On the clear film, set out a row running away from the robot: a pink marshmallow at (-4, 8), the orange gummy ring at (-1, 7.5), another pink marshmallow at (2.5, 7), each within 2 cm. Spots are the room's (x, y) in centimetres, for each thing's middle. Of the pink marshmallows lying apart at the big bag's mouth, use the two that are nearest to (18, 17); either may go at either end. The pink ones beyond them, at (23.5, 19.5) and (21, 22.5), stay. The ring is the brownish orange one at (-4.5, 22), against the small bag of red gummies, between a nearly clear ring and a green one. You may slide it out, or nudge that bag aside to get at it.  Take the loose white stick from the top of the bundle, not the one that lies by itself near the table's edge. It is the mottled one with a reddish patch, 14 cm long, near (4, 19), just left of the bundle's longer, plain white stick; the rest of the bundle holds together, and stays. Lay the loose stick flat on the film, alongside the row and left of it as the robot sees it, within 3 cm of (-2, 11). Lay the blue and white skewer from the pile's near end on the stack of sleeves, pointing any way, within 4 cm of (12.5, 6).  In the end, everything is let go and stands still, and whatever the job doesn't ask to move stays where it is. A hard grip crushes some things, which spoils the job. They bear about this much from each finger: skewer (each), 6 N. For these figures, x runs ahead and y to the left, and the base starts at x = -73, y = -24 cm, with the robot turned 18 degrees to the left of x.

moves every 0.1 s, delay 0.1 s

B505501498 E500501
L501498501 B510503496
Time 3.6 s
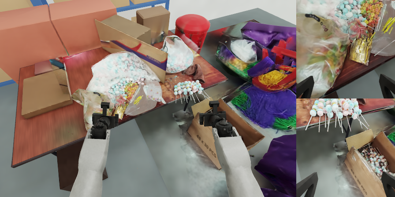C553 R588683359508563577599487500089e578649208 L440683357491562578599515500089e450649207 E500553

L501498501 B514504495
L501498501 B518506494
B519506494
B519507494
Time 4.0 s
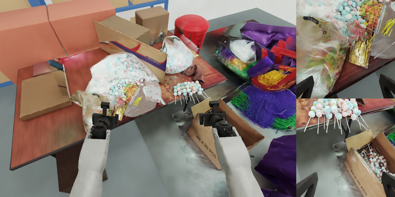C554 R584690364509563577599487500089e574656213 L436690363491562578599515500089e446657212 E500553

B519507494
B519507494
B520507494
B520507494
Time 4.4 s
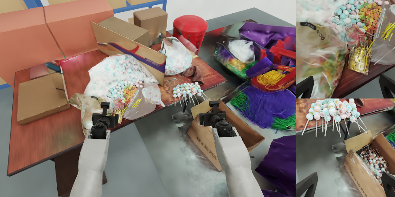C553 R588684366508563577599487500089e578651215 L440684364490562578599515500089e450651213 E500553

B520507494
B520507493
B519507493
B519507493
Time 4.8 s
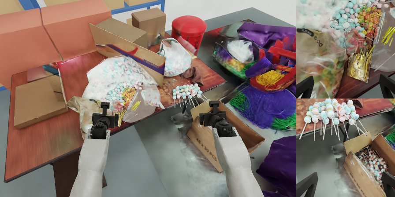C553 R591688363507563578599487501089e584654212 L443688359489562578599515502089e456654209 E500553

B519507494
B519507494
B519507494
B520507494
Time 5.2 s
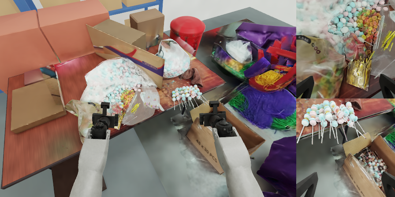C553 R589686362509563577599487499089e577652211 L440686362491562578599515499089e449652211 E500553

B520507494
B520507494
B520507494
B519507494
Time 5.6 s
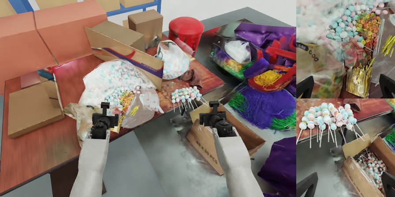C553 R587686364507563578599487501089e580652213 L439686360490562578599515501089e452652209 E500553

B519507494
B519507494
B519507493
B519507493
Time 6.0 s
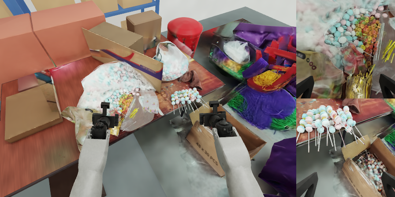C553 R590681364508563577599487500089e581648213 L442681362490562578599515501089e453648211 E500553

B520507493
B520507494
B520507494
B519507494
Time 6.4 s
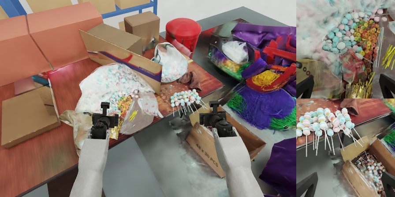C554 R590686360508563577599487501089e582653209 L442686357490562578599515501089e453653207 E500553

B519507494
B519507494
B519507494
B519507494
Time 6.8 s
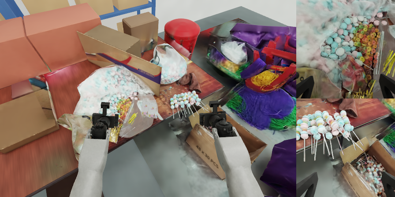C553 R584684363509563577599487499089e573651212 L436684363491562578599515499089e445651211 E500553

B519507494
B519507494
B519507493
B520507494
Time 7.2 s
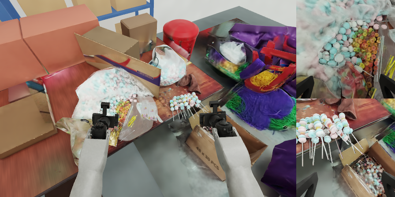C553 R589686363509563577599487500089e580652212 L441686362491562578599515500089e452652211 E500553

B520507494
B520507494
B519507494
B519507493
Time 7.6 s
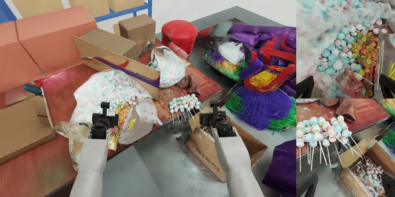C553 R588688362508563577599487500089e578654211 L440688361491562578599515500089e450654210 E500553

B519507493
B519507494
B519507494
B519507494
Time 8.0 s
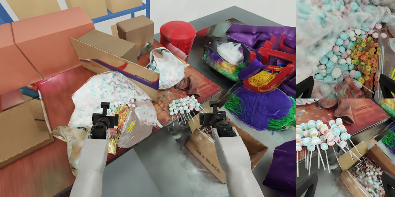C553 R586683364508563578599487501089e578650213 L438683360490562578599515501089e450650209 E500553

B519507494
B519507494
B520507494
B520507493
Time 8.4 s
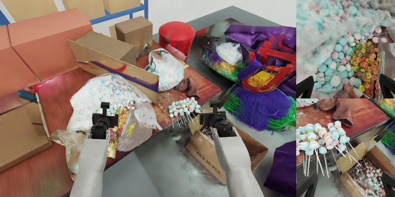C553 R590685361509563577599487500089e580651211 L442685360491562578599515500089e451651209 E500553

B519507493
B519507494
B519507494
B519507494
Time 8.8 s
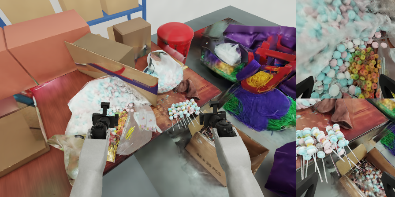C553 R585689362509563577599487499089e575655211 L437689361491562578599515500089e447655210 E500553

B519507494
B519507494
B519507494
B519507494
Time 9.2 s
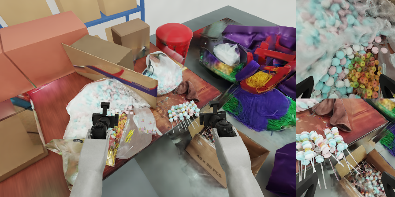C553 R589684364508563578599487501089e581651213 L441684361490562578599515501089e453651210 E500553

B519507494
B519507493
B519508494
B515506495
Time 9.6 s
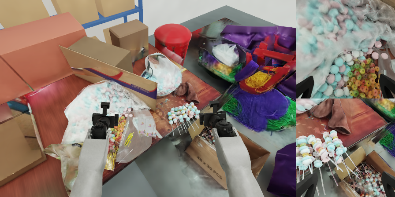C553 R587687363508563577599487500089e578653212 L439687361491562578599515500089e450653210 E500553

B510505497
B506503499
hold
hold
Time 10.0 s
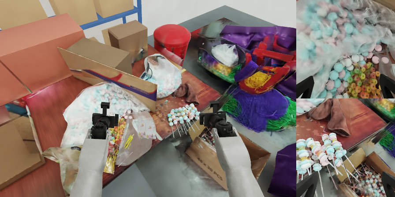C553 R593686361509563577599487499089e582652210 L445686360491562578599515500089e454652209 E500553

hold
hold
L506508497499500500460
L512515495497501499460
L516518494491503497460
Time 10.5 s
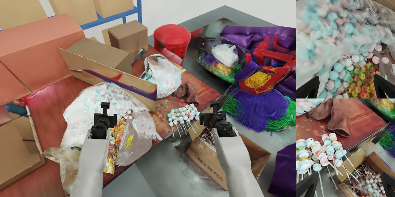C553 R593686361509563577599487499089e582652210 L446686360491562578599515500064e454652209 E500553

L517519493486504495460
L513516494484505495471
L512512498485505495487
L509513498485505495500
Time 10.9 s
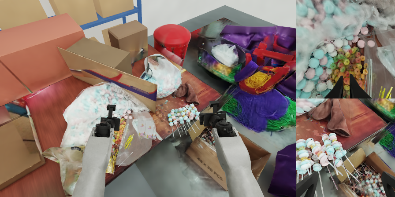C553 R593686361509563577599487499089e582652210 L454695356501577564599507491008e453652212 E500553

L509517493484504495500
R500498500 L505506497490503498500
R500496501 L500507495486504499500e394462537
L500514492481505498500e391453552
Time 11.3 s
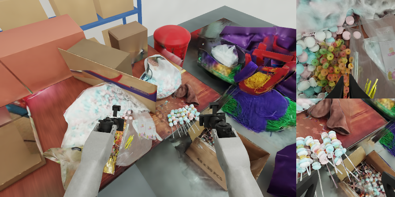C553 R593689360509564577599487499089e582652210 L461701355510584554599498485008e442650219 E500553

L500521489476506496500e394444564
L500526485472506496500e402438573
L497530483469507496500e413433580
L490531484468506496500e426429586
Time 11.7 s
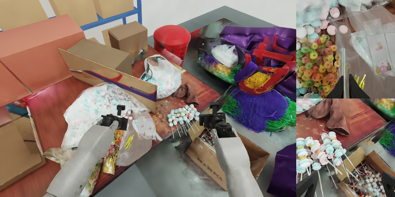C553 R587688360508563577599487501089e579652210 L463704352518589542598489481008e420642227 E500553

L482533487467506496500e438425592
L478535488466505496500e450422595
R500498500 L473529492470503497500e458426586
R499498500 L469529493471503497500e467425587
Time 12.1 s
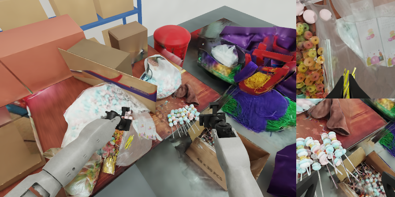C553 R587688360508563577599487501089e579652210 L467711349525594524595481476008e409632242 E500553

R500498500 L465526497472502498500e475426586
R500498500 L461523501474501498500e483428583
R499498500 L458518505477500499500e487433575
R499498500 L458515508482498500500e490440566
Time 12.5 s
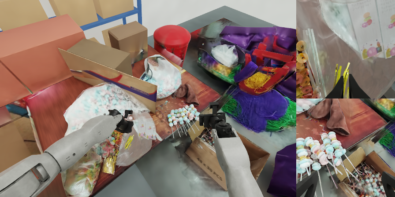C553 R587688360508563577599487501089e579652210 L470717345530595506593473474008e405624254 E500553

R500498500 L460511511486498501500e493447556
R500498500 L462507514491497502500e495454547
R500498500 L467504516494497502500e497461538
R500497500 L474501516497497502500e499470529
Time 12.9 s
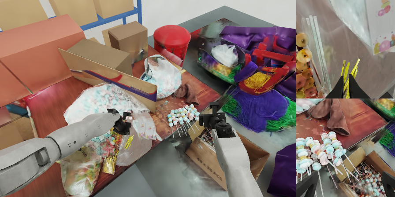C553 R587688360508563577599487501089e579652210 L466723343531595494592469477008e404614266 E500553

R500498500 L483497516e501478520
R500498500 L494494515
R500497500 L503493510
R500498500 L503498501
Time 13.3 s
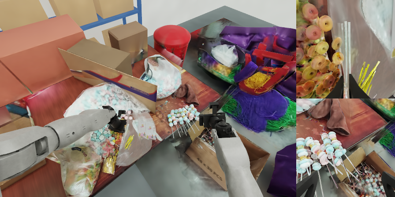C553 R587688360508563577599487501089e579652210 L459723348529595494593470480007e403608272 E500553

R500498500
R500498500
R500498500
R500498500
R500498500
R500498500
R500497500
R500498500
R500498500
R500497500
R500497500 L500498500
R500498500 L500498498502499507500
L499497496503498513500
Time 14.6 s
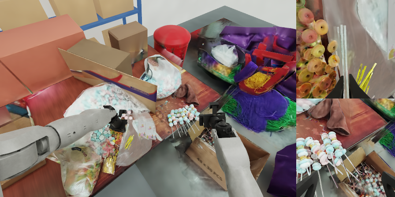C553 R587688360508563577599487501089e579652210 L459723348526596495594473480007e404608273 E500553

R500498500 L504496492503498514500
R500498500 L504496493503497515500
R500498500 L504496494503497515500e505498504
R500498500 L506496494503498514500e507497507
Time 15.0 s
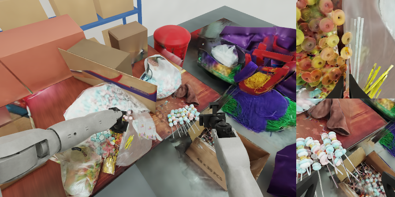C553 R587688360508563577599487501089e579652210 L456723346504600499599496485007e404609271 E500553

R500498500 L505494495503499515500
R500497500 L505492499503498515500
R500497500 L506496499502499508500
L507499499
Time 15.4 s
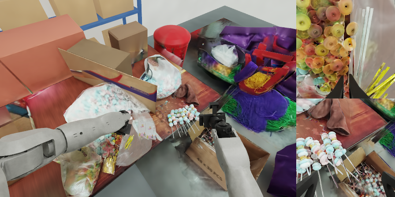C553 R587688360508563577599487501089e579652210 L456723344482598502598518488007e407610273 E500553

L503500500
Le500494505
Le500493505
L500497501
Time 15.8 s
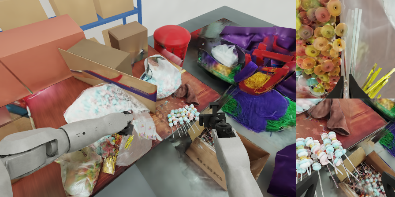C553 R587688360508563577599487501089e579652210 L458724342482598502597518487007e408610274 E500553

L501495505
L501495504
L500496502
L500497501
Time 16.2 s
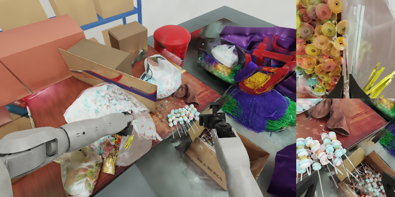C553 R587688360508563577599487501089e579652210 L458724343482598502597518487007e408610275 E500553

L501497501
L500497500
L500497500
L500498500
L500498500
L500498500
L500498500
L500498500
L500498500
L500498500
L500498500
L501499502
L502500504
L501501503
L502501501
hold
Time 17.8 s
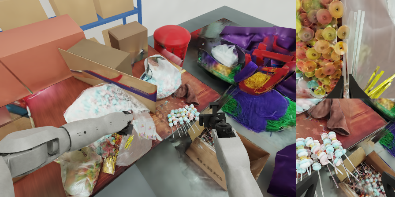C553 R587688360508563577599487501089e579652210 L458725344482598503598518488007e409610275 E500553

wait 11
L500498500
L500500500
L499502499
L499503499
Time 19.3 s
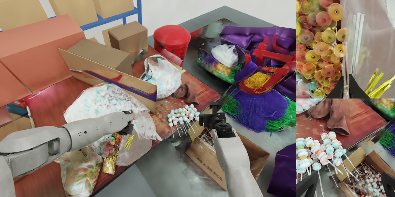C553 R587688360508563577599487501089e579652210 L458725345482598503598518488007e410610275 E500553

L500502500
L500502499
L500502499
L499501498
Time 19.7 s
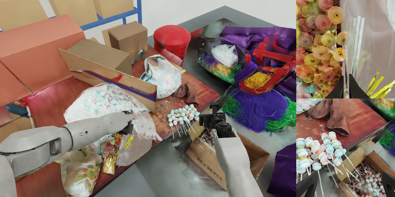C553 R587688360508563577599487501089e579652210 L458726345483598503598518488007e410611275 E500553

L499500498
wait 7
L500498500
hold
L500498500
L500498500
L500499501
L499501501
L499501500500500500495
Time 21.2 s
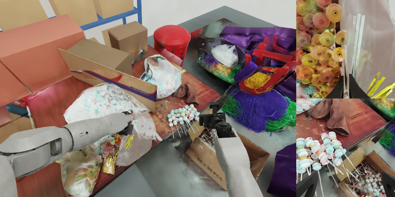C553 R587688360508563577599487501089e579652210 L458727345482598503598518488007e411611275 E500553

L500499500500500500495
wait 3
L501496500500501500507
L502493499500503501500
L504492499500504501500
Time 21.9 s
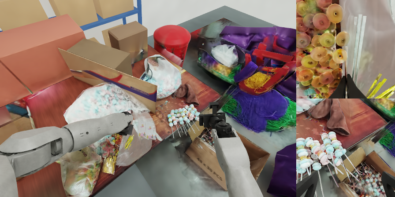C553 R587688360508563577599487501089e579652210 L458727345482598503598518487002e411611275 E500553

L506492499499504500500
L507489501499504498500
L506485503500503496500
L506476501499502493500
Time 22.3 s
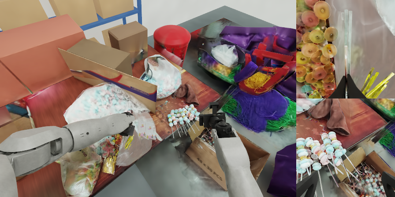C553 R587688360508563577599487501089e579652210 L461726344484599503597517482002e410610276 E500553

L501468501498501492500
L498476503499501495500
L496487505
L499496502
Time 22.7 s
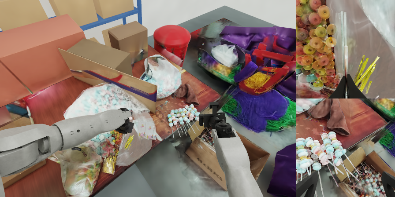C553 R587688360508563577599487501089e579652210 L461718344492600502598509480002e404606275 E500553

L502498498
L502498498
L502497499
L502497500
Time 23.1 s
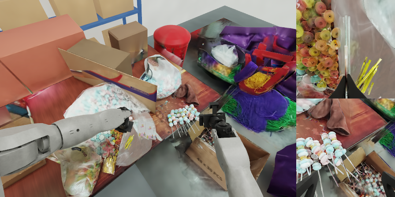C553 R587688360508563577599487501089e579652210 L460717345491600503598509480002e404606275 E500553

L501498500
L501498500
L500497500
L499498500
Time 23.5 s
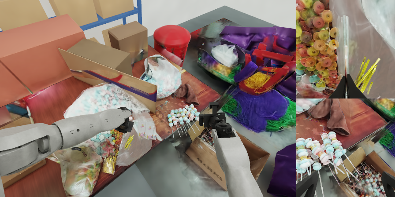C553 R587688360508563577599487501089e579652210 L461717345492600502598509480002e404606275 E500553

L500498500
L500498500
L499498500
L500498500
L507499493500499499500
L515500485500499498500
L523503475499500497500
L525505472499500497500
L520503478
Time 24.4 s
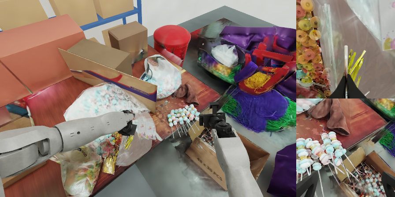C553 R587688360508563577599487501089e579652210 L468718339494600502598506480002e404607274 E500553

L519504479499499498500
L520505480499499497500
L519504482
L514509486
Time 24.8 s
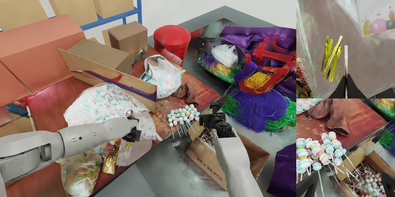C553 R587688360508563577599487501089e579652210 L475721331497600500598503481002e405610272 E500553

L509512491
L507511495500500499500
L503508496
L500506499
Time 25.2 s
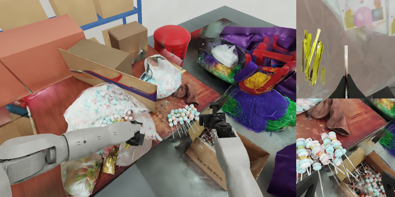C553 R587688360508563577599487501089e579652210 L479725327499600500598501480002e407613271 E500553

L499506501
L499507501e504505495
L500507499e504506494
L500508496
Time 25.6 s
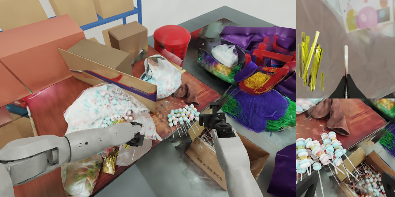C553 R587688360508563577599487501089e579652210 L479727327499600501598501481002e409614270 E500553

L501506498
L500503500
L500501501500500500514
L500499501500500500511
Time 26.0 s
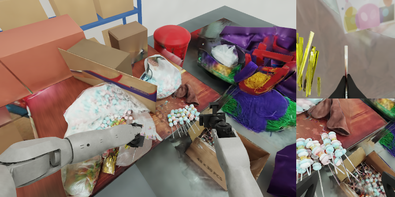C553 R587688360508563577599487501089e579652210 L479730327499600500598501481005e410616269 E500553

L499499500500500500505
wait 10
L500498500
hold
hold
L501498500
L501498500
hold
L500498500
L500484501
L500470501
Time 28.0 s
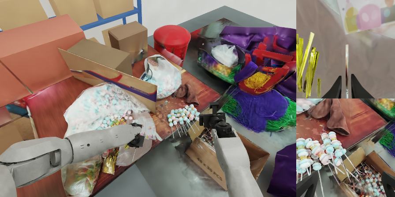C553 R587688360508563577599487501089e579652210 L479730327499600500598501481013e409615270 E500553

L499465511502507498521
L493465529505514497521
L488477540506516498512
L488487541506515498500
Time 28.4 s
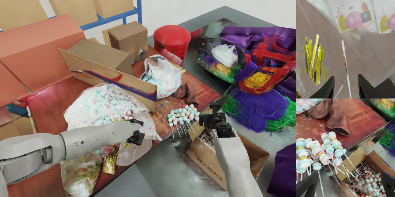C553 R587688360508563577599487501089e579652210 L479720331503600502595498468033e405611271 E500553

L489494530504510499500
L493495528503511499500
L495496531503514498500
L495495528503511499500e507494508
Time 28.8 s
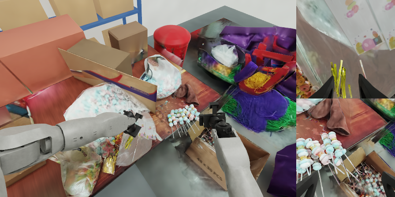C553 R587688360508563577599487501089e579652210 L475719342507600506587497450033e406606276 E500553

L494490535505510498500e506494508
L494493536505513497500
L491498525503511500500
L493493532504511499500e510496508
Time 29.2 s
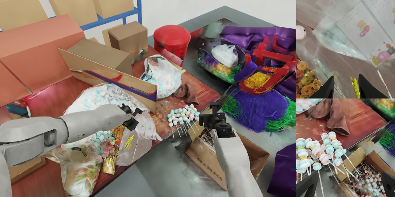C553 R587688360508563577599487501089e579652210 L471719354510599509576499435033e409603281 E500553

L497491537504514496500e512499507
L496495530504510498500
L494497523503508499500
L498496522503509498500
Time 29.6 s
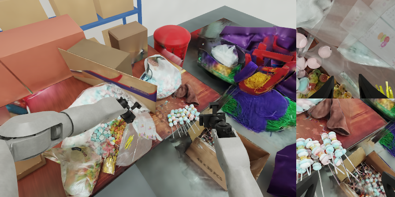C553 R587688360508563577599487501089e579652210 L468717366515598512565500424033e413602284 E500553

L498495524503509498500e512506502
L499494522503507498500e511510498
L500497513502503498500
L498507500
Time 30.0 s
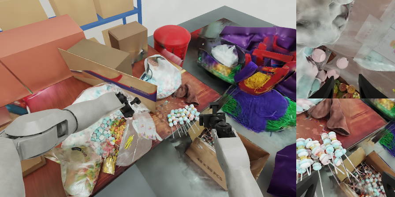C553 R587688360508563577599487501089e579652210 L467715375519597514556502417033e417604285 E500553

L500507501
L502505506e511512495
L502503506e510513494
L501507501
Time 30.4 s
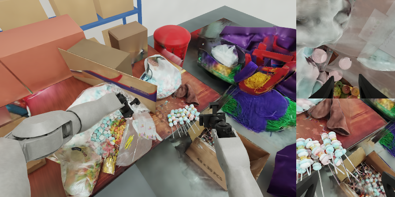C553 R587688360508563577599487501089e579652210 L466718377518597514555502416033e420606285 E500553

L500510498
L500505502
L502499503
L503497501
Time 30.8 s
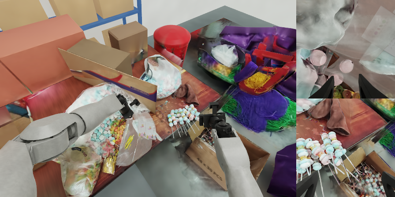C553 R587688360508563577599487501089e579652210 L466721376518597513555500417033e423609285 E500553

L502497501
L501497501
L501496502
L501497501
L501497500
L501498500
L500498500
L500498500
L500498500
L500498500
L500498500
L500497501
L500498500
hold
L501507501
L501516503501500499500
L503519502
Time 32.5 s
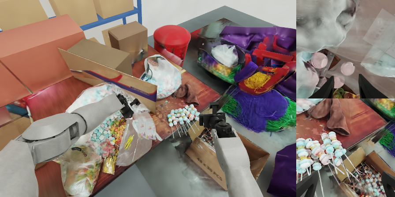C553 R587688360508563577599487501089e579652210 L466722378519597514555501417033e425610285 E500553

L504522495
L503514496
L502506498
L501501499500500500485e505504496
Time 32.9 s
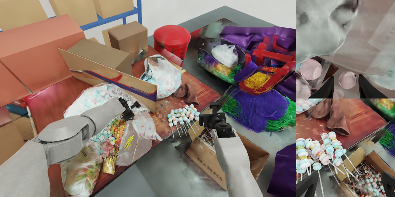C553 R587688360508563577599487501089e579652210 L467730377520597514555501416033e432613285 E500553

L500498501500500500485e503503497
L499500498499499500492
L498502496
L498500497
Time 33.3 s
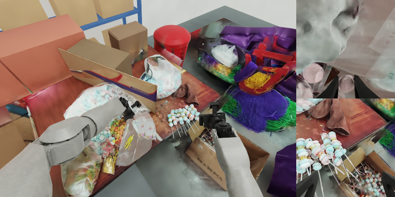C553 R587688360508563577599487501089e579652210 L467729378520597515554502416021e433614284 E500553

L499498499
L499488498
L501479496
L498470497
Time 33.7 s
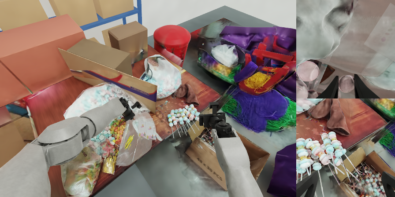C553 R587688360508563577599487501089e579652210 L468729376519597513554500416021e431614284 E500553

L493466500
L494475504
L497487505
L500495503
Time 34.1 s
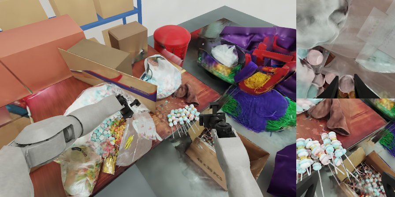C553 R587688360508563577599487501089e579652210 L466720376519597513555501416021e421610282 E500553

L503497500
L502498500
L501498500
L501498501
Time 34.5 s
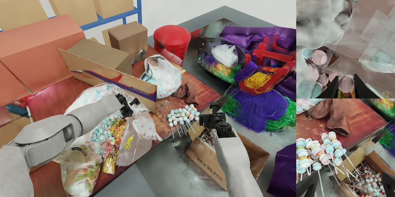C553 R587688360508563577599487501089e579652210 L466719376519597514555501416021e420610283 E500553

L500498501
L500498500
L500497500
L499498500
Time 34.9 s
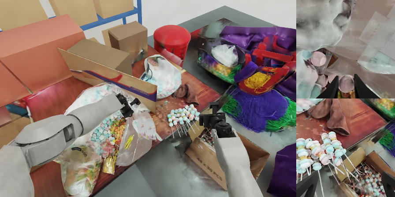C553 R587688360508563577599487501089e579652210 L467719376520597514555501416021e420610282 E500553

L499498500
L500498501
L499498500
L505498490500494500500
L510498479500487500500
L517501465499483498500
L514504460499482499500
L513507457498482499500
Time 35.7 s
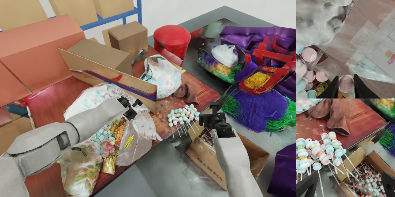C553 R587688360508563577599487501089e579652210 L472717370516597520570503429021e417615275 E500553

L515507457497482499500
L517505458498482499500
L519504457498481499500e500522466
L521504455498479499500e502521466
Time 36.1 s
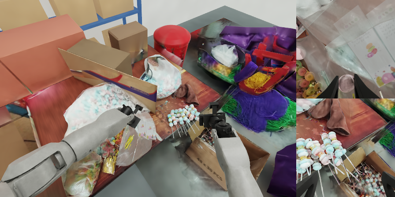C553 R587688360508563577599487501089e579652210 L475718358511597523586503450021e415625262 E500553

L523503454498479499500
L523501458499479498500e509523463
L523504456499479498500
L519504467498488498500
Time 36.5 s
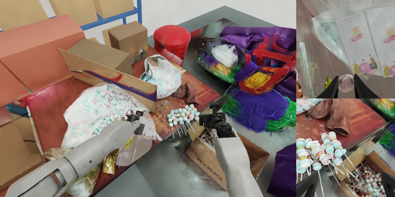C553 R587688360508563577599487501089e579652210 L481718346503597525597503476021e417633250 E500553

L516510474498494499500
L510509485500496499500e497496502
L507508490501496499500e494493506
L500502497
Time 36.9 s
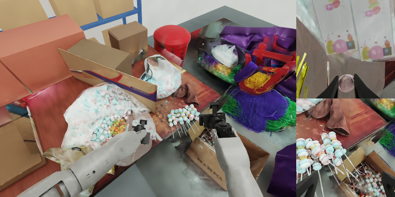C553 R587688360508563577599487501089e579652210 L489724333504597523599500485021e420637244 E500553

L497501505
L498507501
L499507502e499494509
L499507501e498493510
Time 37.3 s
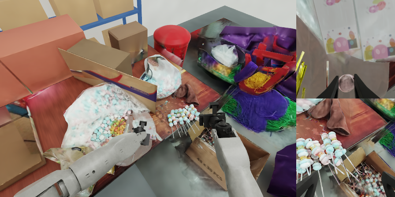C553 R587688360508563577599487501089e579652210 L488726333502597524599501487021e418636245 E500553

L501503504
L499502506
L499502503
L501501502
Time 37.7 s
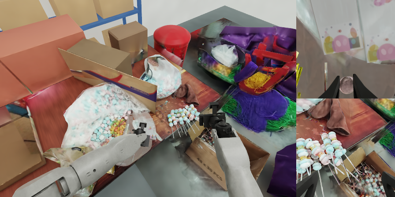C553 R587688360508563577599487501089e579652210 L488729333502597524599501487018e418635247 E500553

L501501502e499494508
L501500501500500500515e498494507
L500498502500500500515
L499497503500500500509
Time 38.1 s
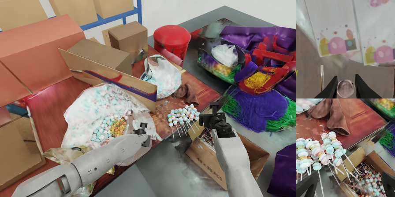C553 R587688360508563577599487501089e579652210 L489730334502597524599501486028e418634249 E500553

L499498501
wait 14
L501498500
hold
L500498500
R488504499498500501460 L500485500
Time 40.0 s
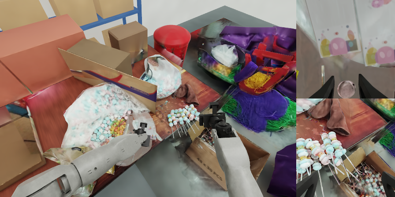C553 R587688360508563577599487501089e579652210 L489730334502597524599501486033e418634249 E500553

R477509497495499502460 L500473500
R465512497493499503460 L495469509501498499500
R462513498493499503477 L489474517501496500500
R466512499494499503492 L485478519500495501500
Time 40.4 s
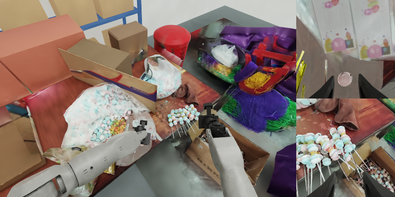C553 R579692359505568573599489503035e575652211 L488722335503597524599500488033e416633249 E500553

R467512498493499503500 L484485525500495500500e494485517
R467513497493499502500 L482492530500495500500e496484522
R467512498493499502500 L477494536501494501500
R465512498493499503500 L476493538501493501500
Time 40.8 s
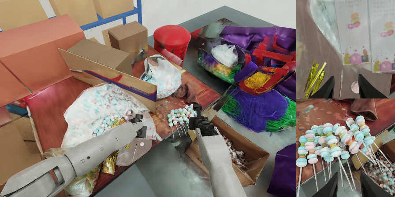C553 R566699357502575566600492505031e568652213 L482719344501597522600500495033e414629255 E500553

R465512499493500503500 L480496533500494500500
R466511499494499502500 L483496531500495500500
R467512499494499502500e493497510 L484495531500495499500e505486521
R471514499494499502500e496497511 L483495532500494499500e505485523
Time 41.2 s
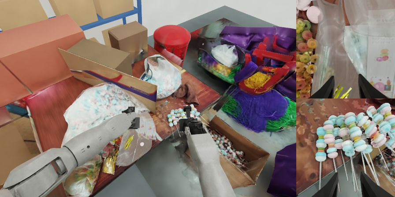C553 R552705356499581559600496507031e561652216 L472719356498597522600501503033e416627260 E500553

R477514500494499502500 L480492536501494501500
R487513502495500501500 L480492534501494501500
R489512503496500501500 L487495527500496500500
R489510503497500501500e505497510 L491497521500497500500
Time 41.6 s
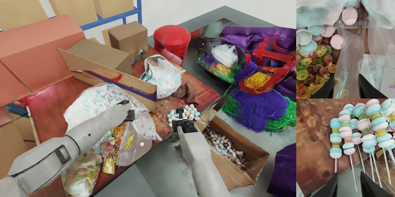C553 R544711356497585552600498508031e559651220 L463718368496597522599501512033e418623268 E500553

R492507503e509498509 L493497517
R496505503499499501500 L494497514500498500500e504488513
R505503502 L497496509e500488511
R504503503 L498497509
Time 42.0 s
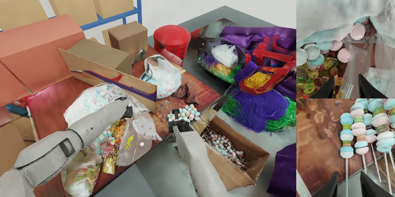C553 R540715355495587549600500509031e560651223 L460719373496598521599502514033e421621272 E500553

R499504503 L498499509
R498505503e510498506 L497504505
R497505503e512498506 L499504504
R501504503 L500504504
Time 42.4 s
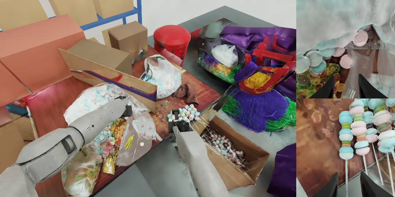C553 R538718356494587549600502509031e561651224 L458720375496598521599501515033e422619274 E500553

R505504504 L500503505e504493508
R503503503 L501501504e502492507
R501500502 L500496505
R501498502e507498502 L501494505
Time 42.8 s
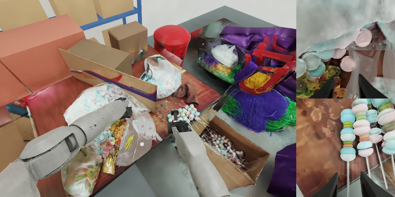C553 R539720356495587549600501509031e563651226 L458723375495598521599502514033e423619276 E500553

R501497502e507498502 L501496503
R503497502 L501497501
R502497502 L501498501
R502497501 L501498500
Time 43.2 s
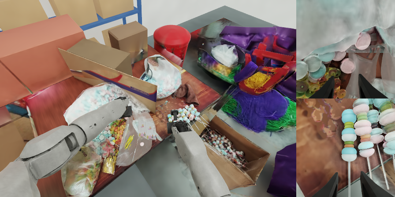C553 R538720356495587549600501509031e564651226 L458722376495598521599502515033e423618276 E500553

R501497501 L501498500
R500498501 L500497500
R501498501 L500498500
R501498500 L499498500
R501498500 L500498500
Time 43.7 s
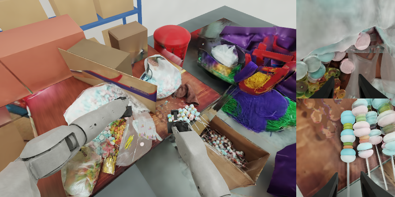C553 R538720357495587549600501509031e564651226 L458722376495598521599501515033e424618276 E500553

L500498500
R500498500 L500498500
R499498500 L500498500
R499498499 L500498500
R500498500 L500498500
R498506501 L500507502500503500500
R496514503500499499500 L501516503500505500500
R497517502 L500518502500503500500
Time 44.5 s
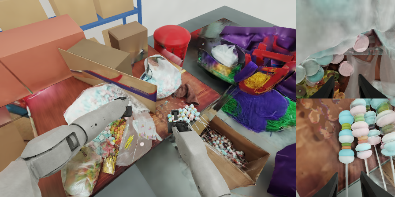C553 R539722357496587549600500508031e564651227 L458724377497597522599501513033e425618277 E500553

R497515501 L503516500
R499509501e507497507 L503511499
R499504501e509497506 L501506499
R501500502500500500475 L501501500500500500486
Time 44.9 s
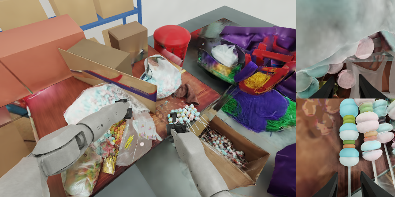C553 R537728357495587549600500509031e565650229 L459730378497597522599500511033e430619278 E500553

R504498502500501500475 L499499500500500501486
R502497502500500500489 L499499499500500501492
R500498500 L499499499500500500494
R501498500 L500499499500500500494
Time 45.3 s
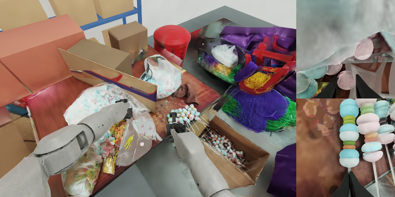C553 R538728358495587549600500509002e566650230 L459730378497597523599500511025e431619279 E500553

R501498500 L499498500500500500494
R496493500 L501488499500500500504
R493488500 L503478498
R492479500 L505471498
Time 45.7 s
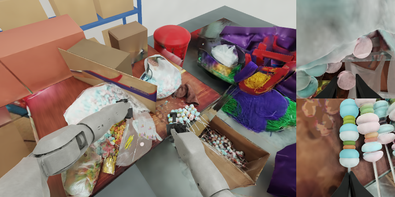C553 R538728358496587549600500509002e566650230 L460728377496597523599501511025e429619278 E500553

R493472500 L499469499
R493477499 L497480499
R495487497e508499498 L497492499
R497493496e510498499 L497497499e496492504
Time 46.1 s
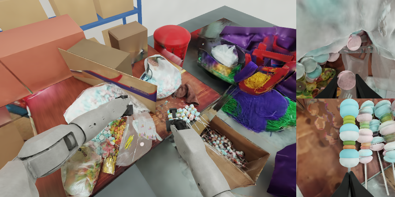C553 R536718359496586550600500509002e566651229 L460719378497597523599501511025e422617277 E500553

R500493497 L501498499e497491505
R503491500 L500496502
R501491500 L500494505
R499495499 L500496502
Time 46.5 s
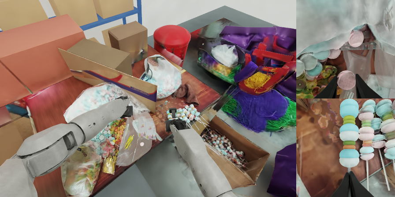C553 R536717358495587550600500509002e568651229 L460720376497598522599501511025e422616277 E500553

R499498498e506498501 L500500498
R499499498e506498501 L500500498
R502499499
R500497501
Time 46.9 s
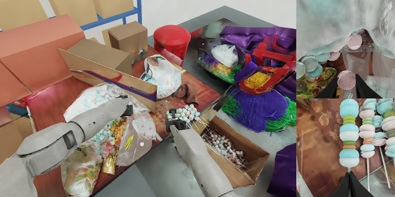C553 R536717357496587549600500509002e569651229 L460719377497597522599501511025e422616278 E500553

R498497500
R498498500
R499498500 L500498500
R500498500 L500498500
R499498500 L500498500
R500498500 L500498500
R500498500 L500498500
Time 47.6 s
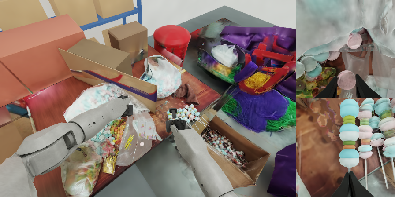C553 R536717358496587549600500509002e569651229 L460720377497597522599501511025e422616278 E500553

R500498500 L500498500
R500498500 L500498500
R500498500 L500498500
R500498500 L500498500
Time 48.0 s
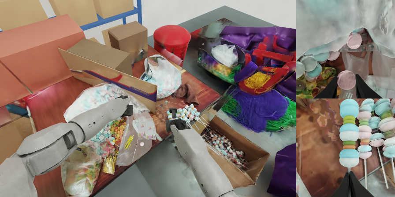C553 R536717358496587549600500509002e569651229 L460720377497597522599501511025e421616278 E500553

R500498500 L505498488
R500498500 L509498476
R500498500 L512499466
R500498500 L509503460
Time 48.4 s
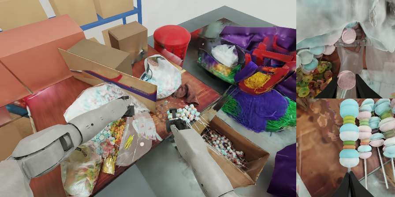C553 R536717358496587549600500509002e569651229 L464718373497597524599500511025e418616275 E500553

R500498500 L509503461
R500498500 L509501463
R500498500 L511500464
R500498500 L511499465
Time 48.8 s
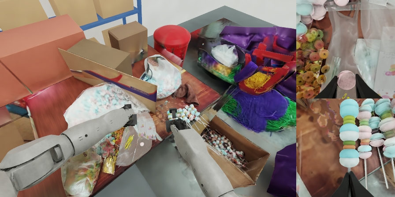C553 R536717358496587549600500509002e569651229 L468719358497597523599501511025e412619268 E500553

R500498500 L511500464
L511500463
R500498500 L511500464
L511500464
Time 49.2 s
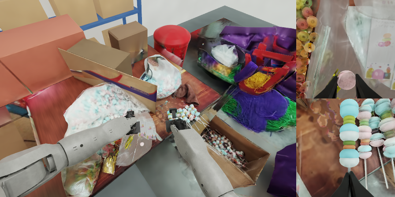C553 R536717358496587549600500509002e569651229 L474719345497597523599501511025e407620262 E500553

R500498500 L511500463e490497491
R500498500 L511500463e490496493
R500498500 L510499465
L511496469
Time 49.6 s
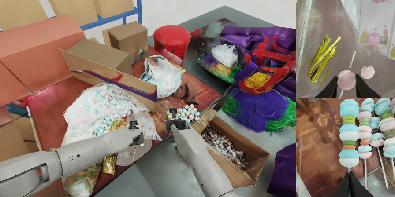C553 R536717358496587549600500509002e569651229 L479721330497598522599501510025e404621257 E500553

R500498500 L511498469
R500498500 L509506474
R500498500 L506513478e502499501
R500498500 L504513483e502497505
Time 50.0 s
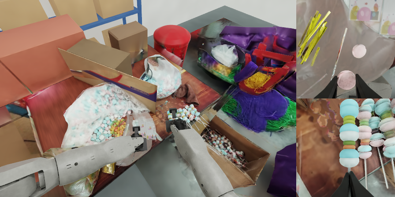C553 R536717358496587549600500509002e569651229 L483721320497597523599500511025e403622254 E500553

R500498500 L502506493
R500498500 L502501506
R500498500 L501504506
R500498500 L500507501
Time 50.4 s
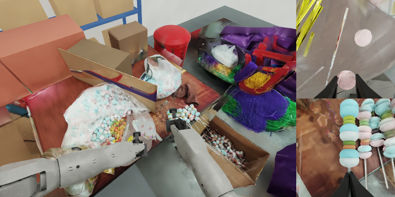C553 R536717358496587549600500509002e569651229 L484725316497598522599501511025e403622255 E500553

R500498500 L500506500e504495509
R500498500 L500506500e503494510
R500498500 L500504502
R500498500 L501499508
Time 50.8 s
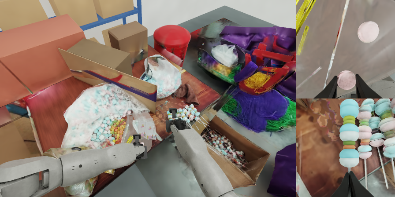C553 R536717358496587549600500509002e569651229 L483730314497598521599501510025e404622256 E500553

R500498500 L501500504
R500498500 L500500501500500501514
R500498500 L500499501500500501509
R500498500 L500499501500500500505
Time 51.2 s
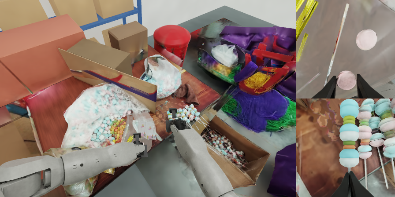C553 R536717358496587549600500509002e569651229 L484730316497598522599501511031e405622257 E500553

R500498500
R500498500
R500498500
R500498500 L500498500
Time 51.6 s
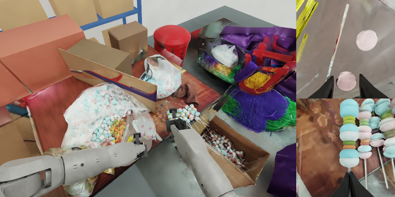C553 R536717358496587549600500509002e569651229 L484730316496598522599501511034e405622257 E500553

R500498500
R500498500
R500498500 L500498500
R500498500 L500498500
R500498500 L500498500
R500498500 L500498500
R500498500 L500498500
R500498500 L500498500
R500498500 L500498500
R500498500
R500498500 L500498500
R500498500 L500498500
R500498500 L500486500
R500497500 L500473500
R489498498500498500500 L494464501498500500500
R477498496500496500500 L484462505495499500500
R479498497500496500500e505497504 L484473505496498500500
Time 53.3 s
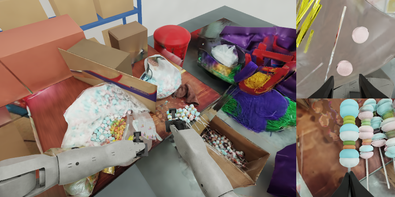C553 R534717357495587549599500511002e569651229 L484721315497598519599501511034e401619257 E500553

R476497497500495500500e505497505 L475487505497498500475
R476497498501494500500 L468495503495499500475e482480501
R479498498501495500500 L465499499494499499488e481479500
R475499496500495500500 L459497505495498500500
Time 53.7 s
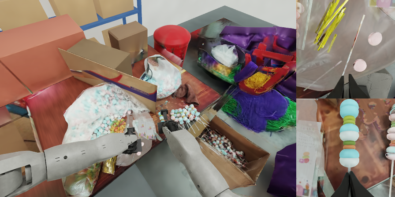C553 R523716355491587548598500519002e569650230 L475717316498599512599500513007e395613257 E500553

R469498496500494500500 L458495510496497500500
R468497496500494500500e500496509 L461496508495497500500
R465496496500494501500e500496511 L462501503494498500500
R469496498501494500500 L464503503495498500500
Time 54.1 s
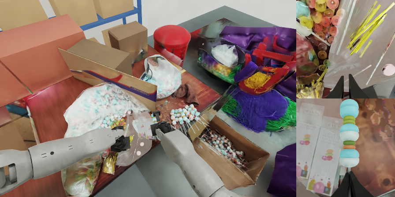C553 R510717352486587547596501527002e568650232 L460717318499600505599500515007e389608256 E500553

R479497500501495499500 L469503503496498500500
R481502499501497500500 L482507502
R482505499 L494510501
R481506497500499501500e496496508 L501511500
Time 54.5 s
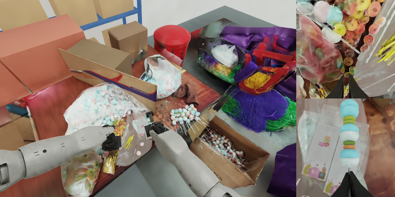C553 R502718352485587547595499532002e567649235 L448720319498600501598501518007e386605254 E500553

R485504497e500496509 L504508498
R496503502 L503504496
R506505505 L500501498
R506506503
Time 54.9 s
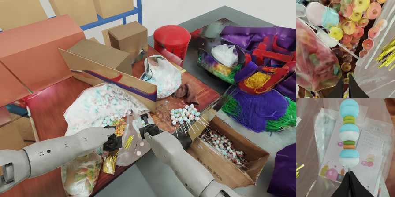C553 R495720350482587546594501534002e565649237 L449722319499600501598501518007e387607255 E500553

R503507501
R502506501e505496507 L500498499
R501503501e506496507 L500498499
R502501502 L501498499
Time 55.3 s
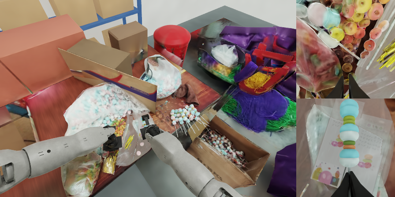C553 R496724350482587546594501534002e566648239 L449723320499600501598501518007e387607255 E500553

R504501503 L501498499
R504500502500500499516 L500498499
R502499500500500500516 L500498499
R502498501500500500509
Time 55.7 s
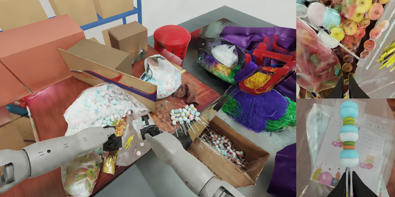C553 R496724350483587546594501534012e566648240 L449723320499600501598501518007e387607255 E500553

R502499500
R502499500
R501499500
R501498500 L500498500
L500498500
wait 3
L500498500
L500498500
L500498500
L500498501
L500498500
L500498500
L500498500
L500498500
R501486499 L501504499
R501475497 L502511498
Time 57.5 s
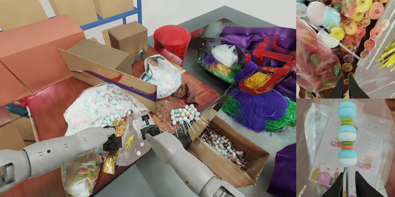C553 R497724350483587546594500534017e567648239 L449723319499600501598501518007e388607255 E500553

R511468497501501500500 L502512497
R521472495501502501500 L502510497
R522484493e525499492 L502504500
R529493494501503499500e529498493 L498500502500500501516
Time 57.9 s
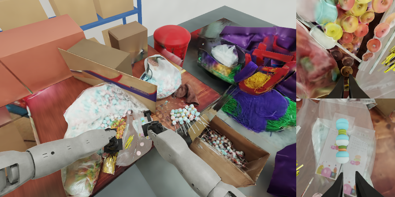C553 R500712351482585549595501532017e572649236 L449727318499600500599501517007e389609255 E500553

R536495497503504499500 L497498501500500500516
R540492499504505500500 L496498501500500500509e499500495
R527496498502503500500 L496498502e499501495
R526498495501503500500 L496500498
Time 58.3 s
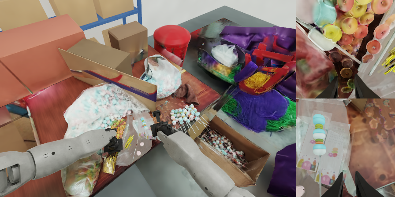C553 R514710350485584552596500528017e582649233 L450728318500600500599500517022e390609255 E500553

R529495496502504501500e526495492 L494499498
R529494495503504501500e529494492 L493498500
R531497499502503499500 L494498500
R526497499501503499500 L494498500
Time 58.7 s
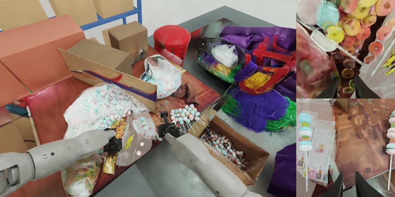C553 R523708349486583555597500524017e590648230 L449728318500600500598500517022e389610254 E500553

R518496498501502500500 L495498500
R512496497502502501500 L495498500
R510497497e515494499 L495498500
R509499496e516493501 L495498500
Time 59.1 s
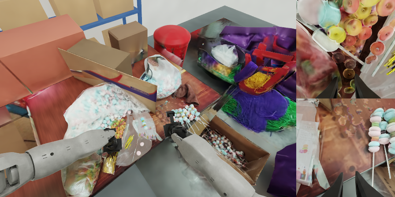C553 R530708349488581557598500520017e595647228 L449728318500600500598500517022e389610254 E500553

R509498500 L495498500
R505495503 L496498500
R500494504 L499498500
R499496502 L503498501
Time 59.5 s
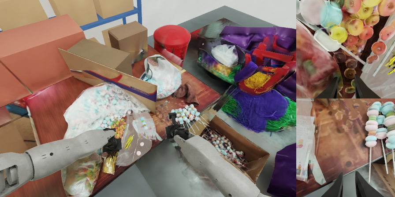C553 R533709348489582556598500520017e599646228 L448728318500600500599500517022e389610254 E500553

R499497501 L506498501
R499497501 L508498502
R499497501e507495506 L510499502
R499497500e507495506 L508498501
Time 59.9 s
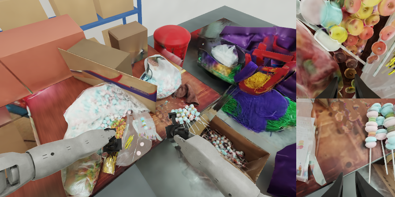C553 R533708348489582557598500520017e599646228 L448728318498600500599502517022e389610254 E500553

R502496502 L506498501
R503497502 L506498501
L506498501
R499500497 L506498501
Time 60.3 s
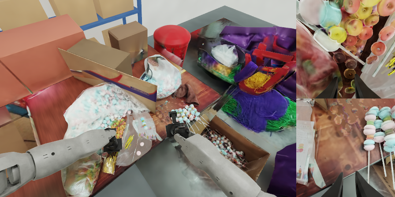C553 R533707349489581557598500519017e600646230 L448728318498600500599502517022e390610254 E500553

R499500498 L506498501
L505498501
R501498500 L503498500
R500497501 L502498500
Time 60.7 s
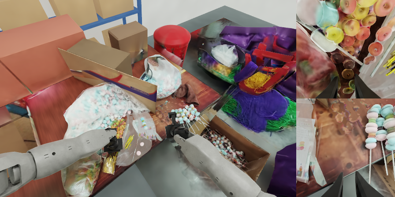C553 R533708348489582557598500520017e600646230 L449728319498600500599502517022e390610254 E500553

R500498500 L501498500
R500498500 L500498500
R500498500 L500498500
R500498500 L500498500
R500498500 L500498500
R500498500 L500498500
R500498500 L500498500
R500498500 L500498500
R500498500 L500498500
R500498500 L500500501
R500498500 L501501502
R500498500 L501503501
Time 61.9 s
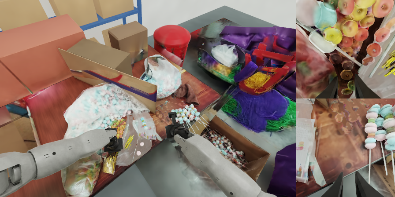C553 R533708348489582557598500520017e600646230 L449728319499600500599501517022e390610254 E500553

R500498500 L501503500
R500498500 L501503500
R500498500 L501503499
R500498500 L501503499
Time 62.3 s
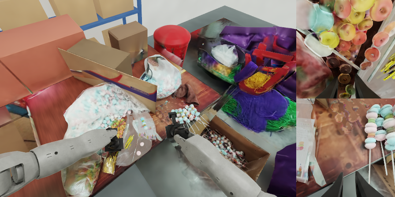C553 R533708348489581557598500520017e600646230 L450729320499600500598501517022e391611255 E500553

R500498500 L500503498
R500498500 L500503497500500500490
R500498500 L499503497500500500490
R500498500 L498502496500500501495
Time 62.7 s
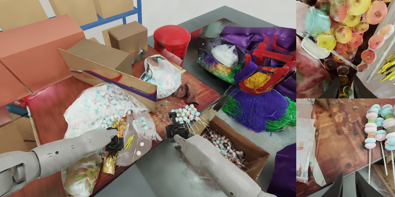C553 R533708348489581557598500520017e600646230 L451729320500600500598500517015e392611255 E500553

L499502496
R500498500 L498502496
R500498500 L499501496
R500498500 L499493496
R500498500 L499484497
R500498501 L501475497
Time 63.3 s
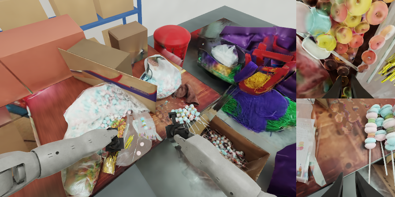C553 R533708348489581557598500520017e600646230 L451729320499600501598501517013e391611255 E500553

R500498500 L502469502
R500498500 L501478505
R500498500 L502487507
L500493505
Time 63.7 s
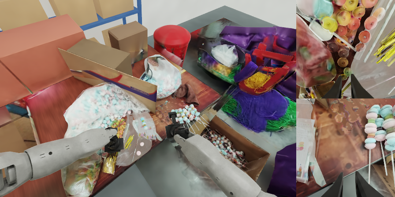C553 R533708349489581557598500520017e600646230 L451723318498600499598502517013e388609254 E500553

L501494503
L501494503
L501494503
L500496502
L501496501
L501497501
L500497501
R499498500 L500498500
L500498500
L500498500
R499498500 L500498500
R500498500 L500498500
R499498500 L501498500
R500498500 L500498500
R500498500 L500498500
R499498500 L500498500
R500498500 L499500500500492500511
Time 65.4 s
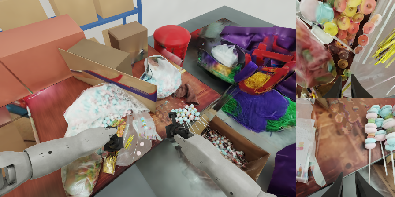C553 R533708349489581557598500520017e600646230 L451722318498600500598502517013e388608254 E500553

R500498500 L498503499500484500511
L497506499500485500506
R500498500 L495510495499491500500
R500498500 L496509495499494500500
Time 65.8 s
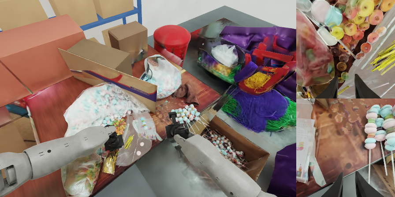C553 R533708349489581557598500520017e600646230 L451722320499600501594500534023e389609253 E500553

R500498500 L498507498500497500500
R500498500 L500507499
L501505500e505507495
L500504499e505507494
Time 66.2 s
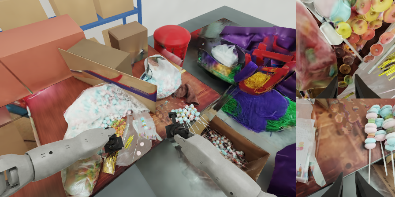C553 R533708349489581557598500520017e600646230 L450725319499600500593501537023e389611252 E500553

L499506496
L498506494
L499502497
L499500499
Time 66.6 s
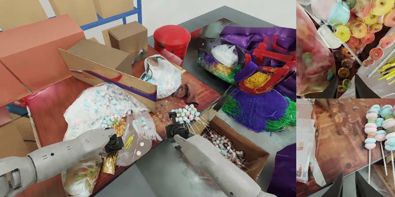C553 R533708349489581557598500520017e600646230 L450727319499600501593500538023e390613251 E500553

hold
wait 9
L500500500
L500503499
L499504499
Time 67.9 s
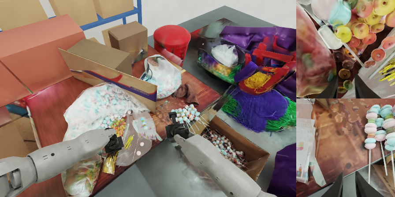C553 R533708349489581557598500520017e600646230 L450728319499600501593500538023e391613251 E500553

L500504498
L500502500
L501502500
L501501500
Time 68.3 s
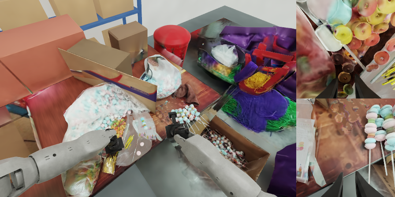C553 R533708349489581557598500520017e600646230 L450730319499600501593500538023e392614251 E500553

L501501500e504505496
R500498500 Le503504496
L500501497
L499499497
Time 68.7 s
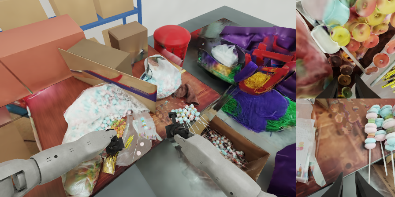C553 R533708349489581557598500520017e600646230 L451731319500600501593500537023e393616250 E500553

R500498500 L499497501
L499497501
L499497501
L499498501
R500498500 L499498500
R500498500 L499498500
L500498500
R500498500
R500498500
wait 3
L499498501
L499498503
L499498502499500500490
R500498500 L499498502500500500490
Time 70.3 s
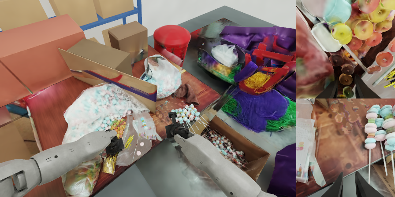C553 R533708349489581557598500520017e600646230 L450731318499600500593501537021e393616250 E500553

L500498501500500500494
L500498500
L500498501
L500498501
L501489501500500500507
L502481501
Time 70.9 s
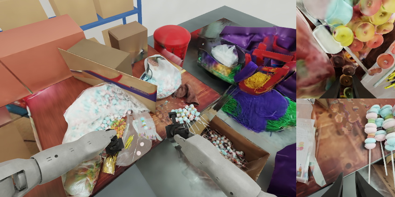C553 R533708349489581557598500520017e600646230 L450731318499600499593501537016e392616250 E500553

L504474502
R500498500 L503471503
R500498500 L501480502
L501491502e498498496
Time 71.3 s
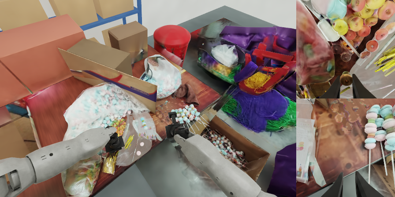C553 R533708349489581557598500520017e600646230 L451723319499600499593502537016e390613250 E500553

R500498500 L500497500e500501496
R500498500 L500500497
L500500496
L501499497
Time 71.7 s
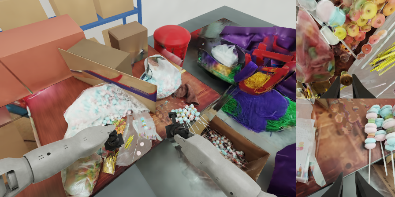C553 R533708349489581557598500520017e600646230 L451721320499600500593501538016e389613249 E500553

R500498500 L501498499
R500498500
R500498500
R500498500
R500498500 L500498500
L500498500
R500498500
R500498500
R500498500 L500498501
R500498500 L500498501
R500498501 L511498501500505500500
R500498500 L523498502500510500500
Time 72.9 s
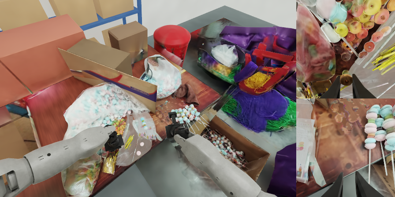C553 R533708349489581557598500520017e600646230 L451721320499600500593502537016e390613250 E500553

L536498504500514499500
L542496506501515499500
R500498500 L530495507501510499500
R500498501 L528496506501510499500
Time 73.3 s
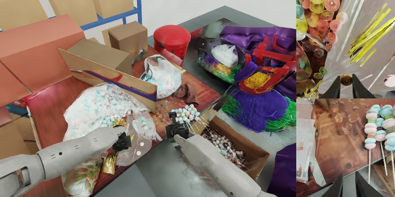C553 R533708349489581557598500520017e600646230 L464722320499600500598501519016e395616254 E500553

R500498500 L530498505500514500500
R500498500 L523499504500510500500
L531497506500510499500
L533497505500513499500e518495523
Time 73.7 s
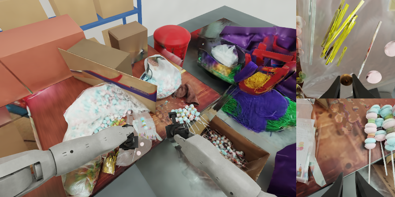C553 R533708349489581557598500520017e600646230 L473722321498600500600502504016e401618259 E500553

L526497506501510499500e514491523
L522499509501506499500
L517502511501504499500
L513507505501504500500
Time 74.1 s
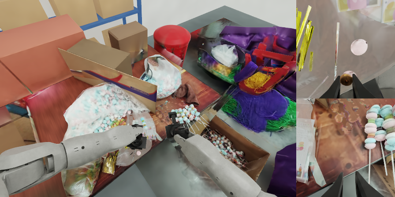C553 R533708349489581557598500520017e600646230 L483723323499600500600501491016e407617265 E500553

L511506501
R500498500 L506506500e507497508
L503506501e506496507
L500505502
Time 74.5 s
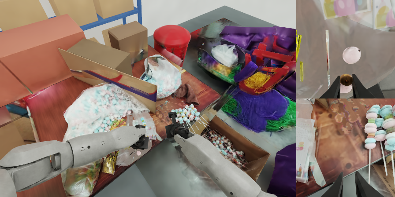C553 R533708349489581557598500520017e600646230 L485727322499600500599502488016e410618267 E500553

L501503506
R500498500 L501504504
R500498500 L502503501
R500498500 L502502501
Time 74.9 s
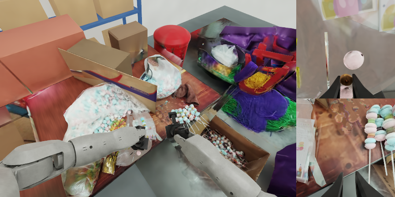C553 R533708349489581557598500520017e600646230 L485729323498600501599502488016e412618268 E500553

R500498500 L501502502
L500501502500500500514
R500498500 L501499500500500500510
R500498500 L501498500500500500505
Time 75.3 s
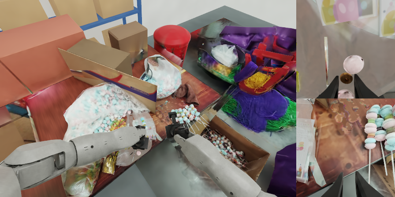C553 R533708349489581557598500520017e600646230 L485730324499600501599502488024e412619268 E500553

R500498500 L501498500
R500498500
R500498500 L501498500
R500498501
hold
hold
R500498500
R500498500
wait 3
R500498500
hold
hold
R500498500
R500498500
R500498500 L500485500
R500498500 L500471500
R500498500 L494460498503499498500
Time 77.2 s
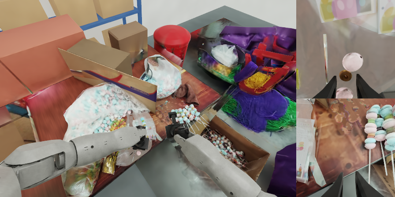C553 R533708349489581557598500520017e600646230 L486728322498600500599502488027e411618268 E500553

L481453503507497498500
R500498500 L468463501508496499500
L464478497507496500500
L469487495506496500500
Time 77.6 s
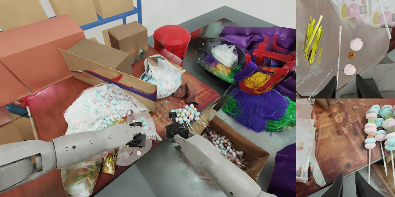C553 R533708349489581557598500520017e600646230 L480713323500600509600500491027e400612265 E500553

R500498500 L477491493505497500500
R500498500 L486492494503499499500
R500498500 L491492497503499499500
R500498500 L491492498503499499500
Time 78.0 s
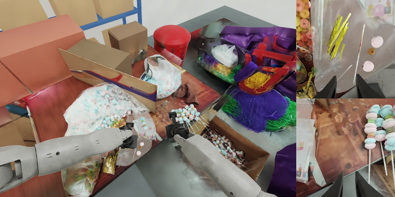C553 R533708349489581557598500520017e600646230 L471710322500599515600501495027e391608259 E500553

L492493497502499499500
L491494498502499500500
R500498500 L491494499
R500498500 L493494498502499500500
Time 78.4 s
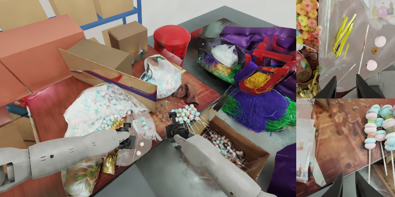C553 R533708349489581557598500520017e600646230 L469709321500598518600501496027e388606257 E500553

L493494498
R500498500 L494496498501499499500
R500498500 L497497499
R500498500 L499497499
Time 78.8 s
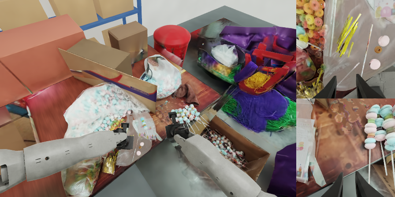C553 R533708349489581557598500520017e600646230 L466708320500598520600501497027e387605256 E500553

R500498500 L501497499
L501497499
R500498500 L500498500
R500498500 L500498500
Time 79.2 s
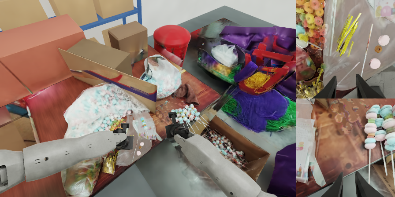C553 R533708349489581557598500520017e600646230 L466708320500598520600501497027e386605255 E500553

L500498500
R500498500 L500498500
R500498500 L500498500
R500498501 L500498500
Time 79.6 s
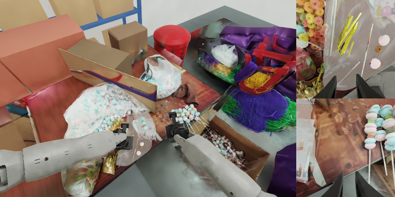C553 R533708349489581557598500520017e600646230 L466708320500598520600501497027e386605255 E500553

R500498500 L500498500
L500498500
L500498500
R500498501 L500498500
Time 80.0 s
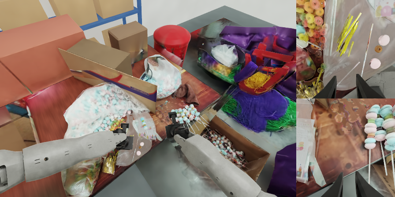C553 R533708349489581557598500520017e600646230 L466708320500598520600500497027e386605255 E500553

R500498500 L500498500
R500498500 L500498500
hold
R500498500 L500498500
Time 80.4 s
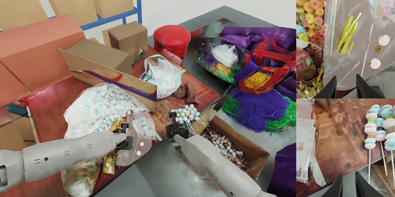C553 R533708349489581557598500520017e600646230 L466708320500598520600500497027e386605255 E500553

hold
hold
R500498500
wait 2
R500498500 L500498500
done
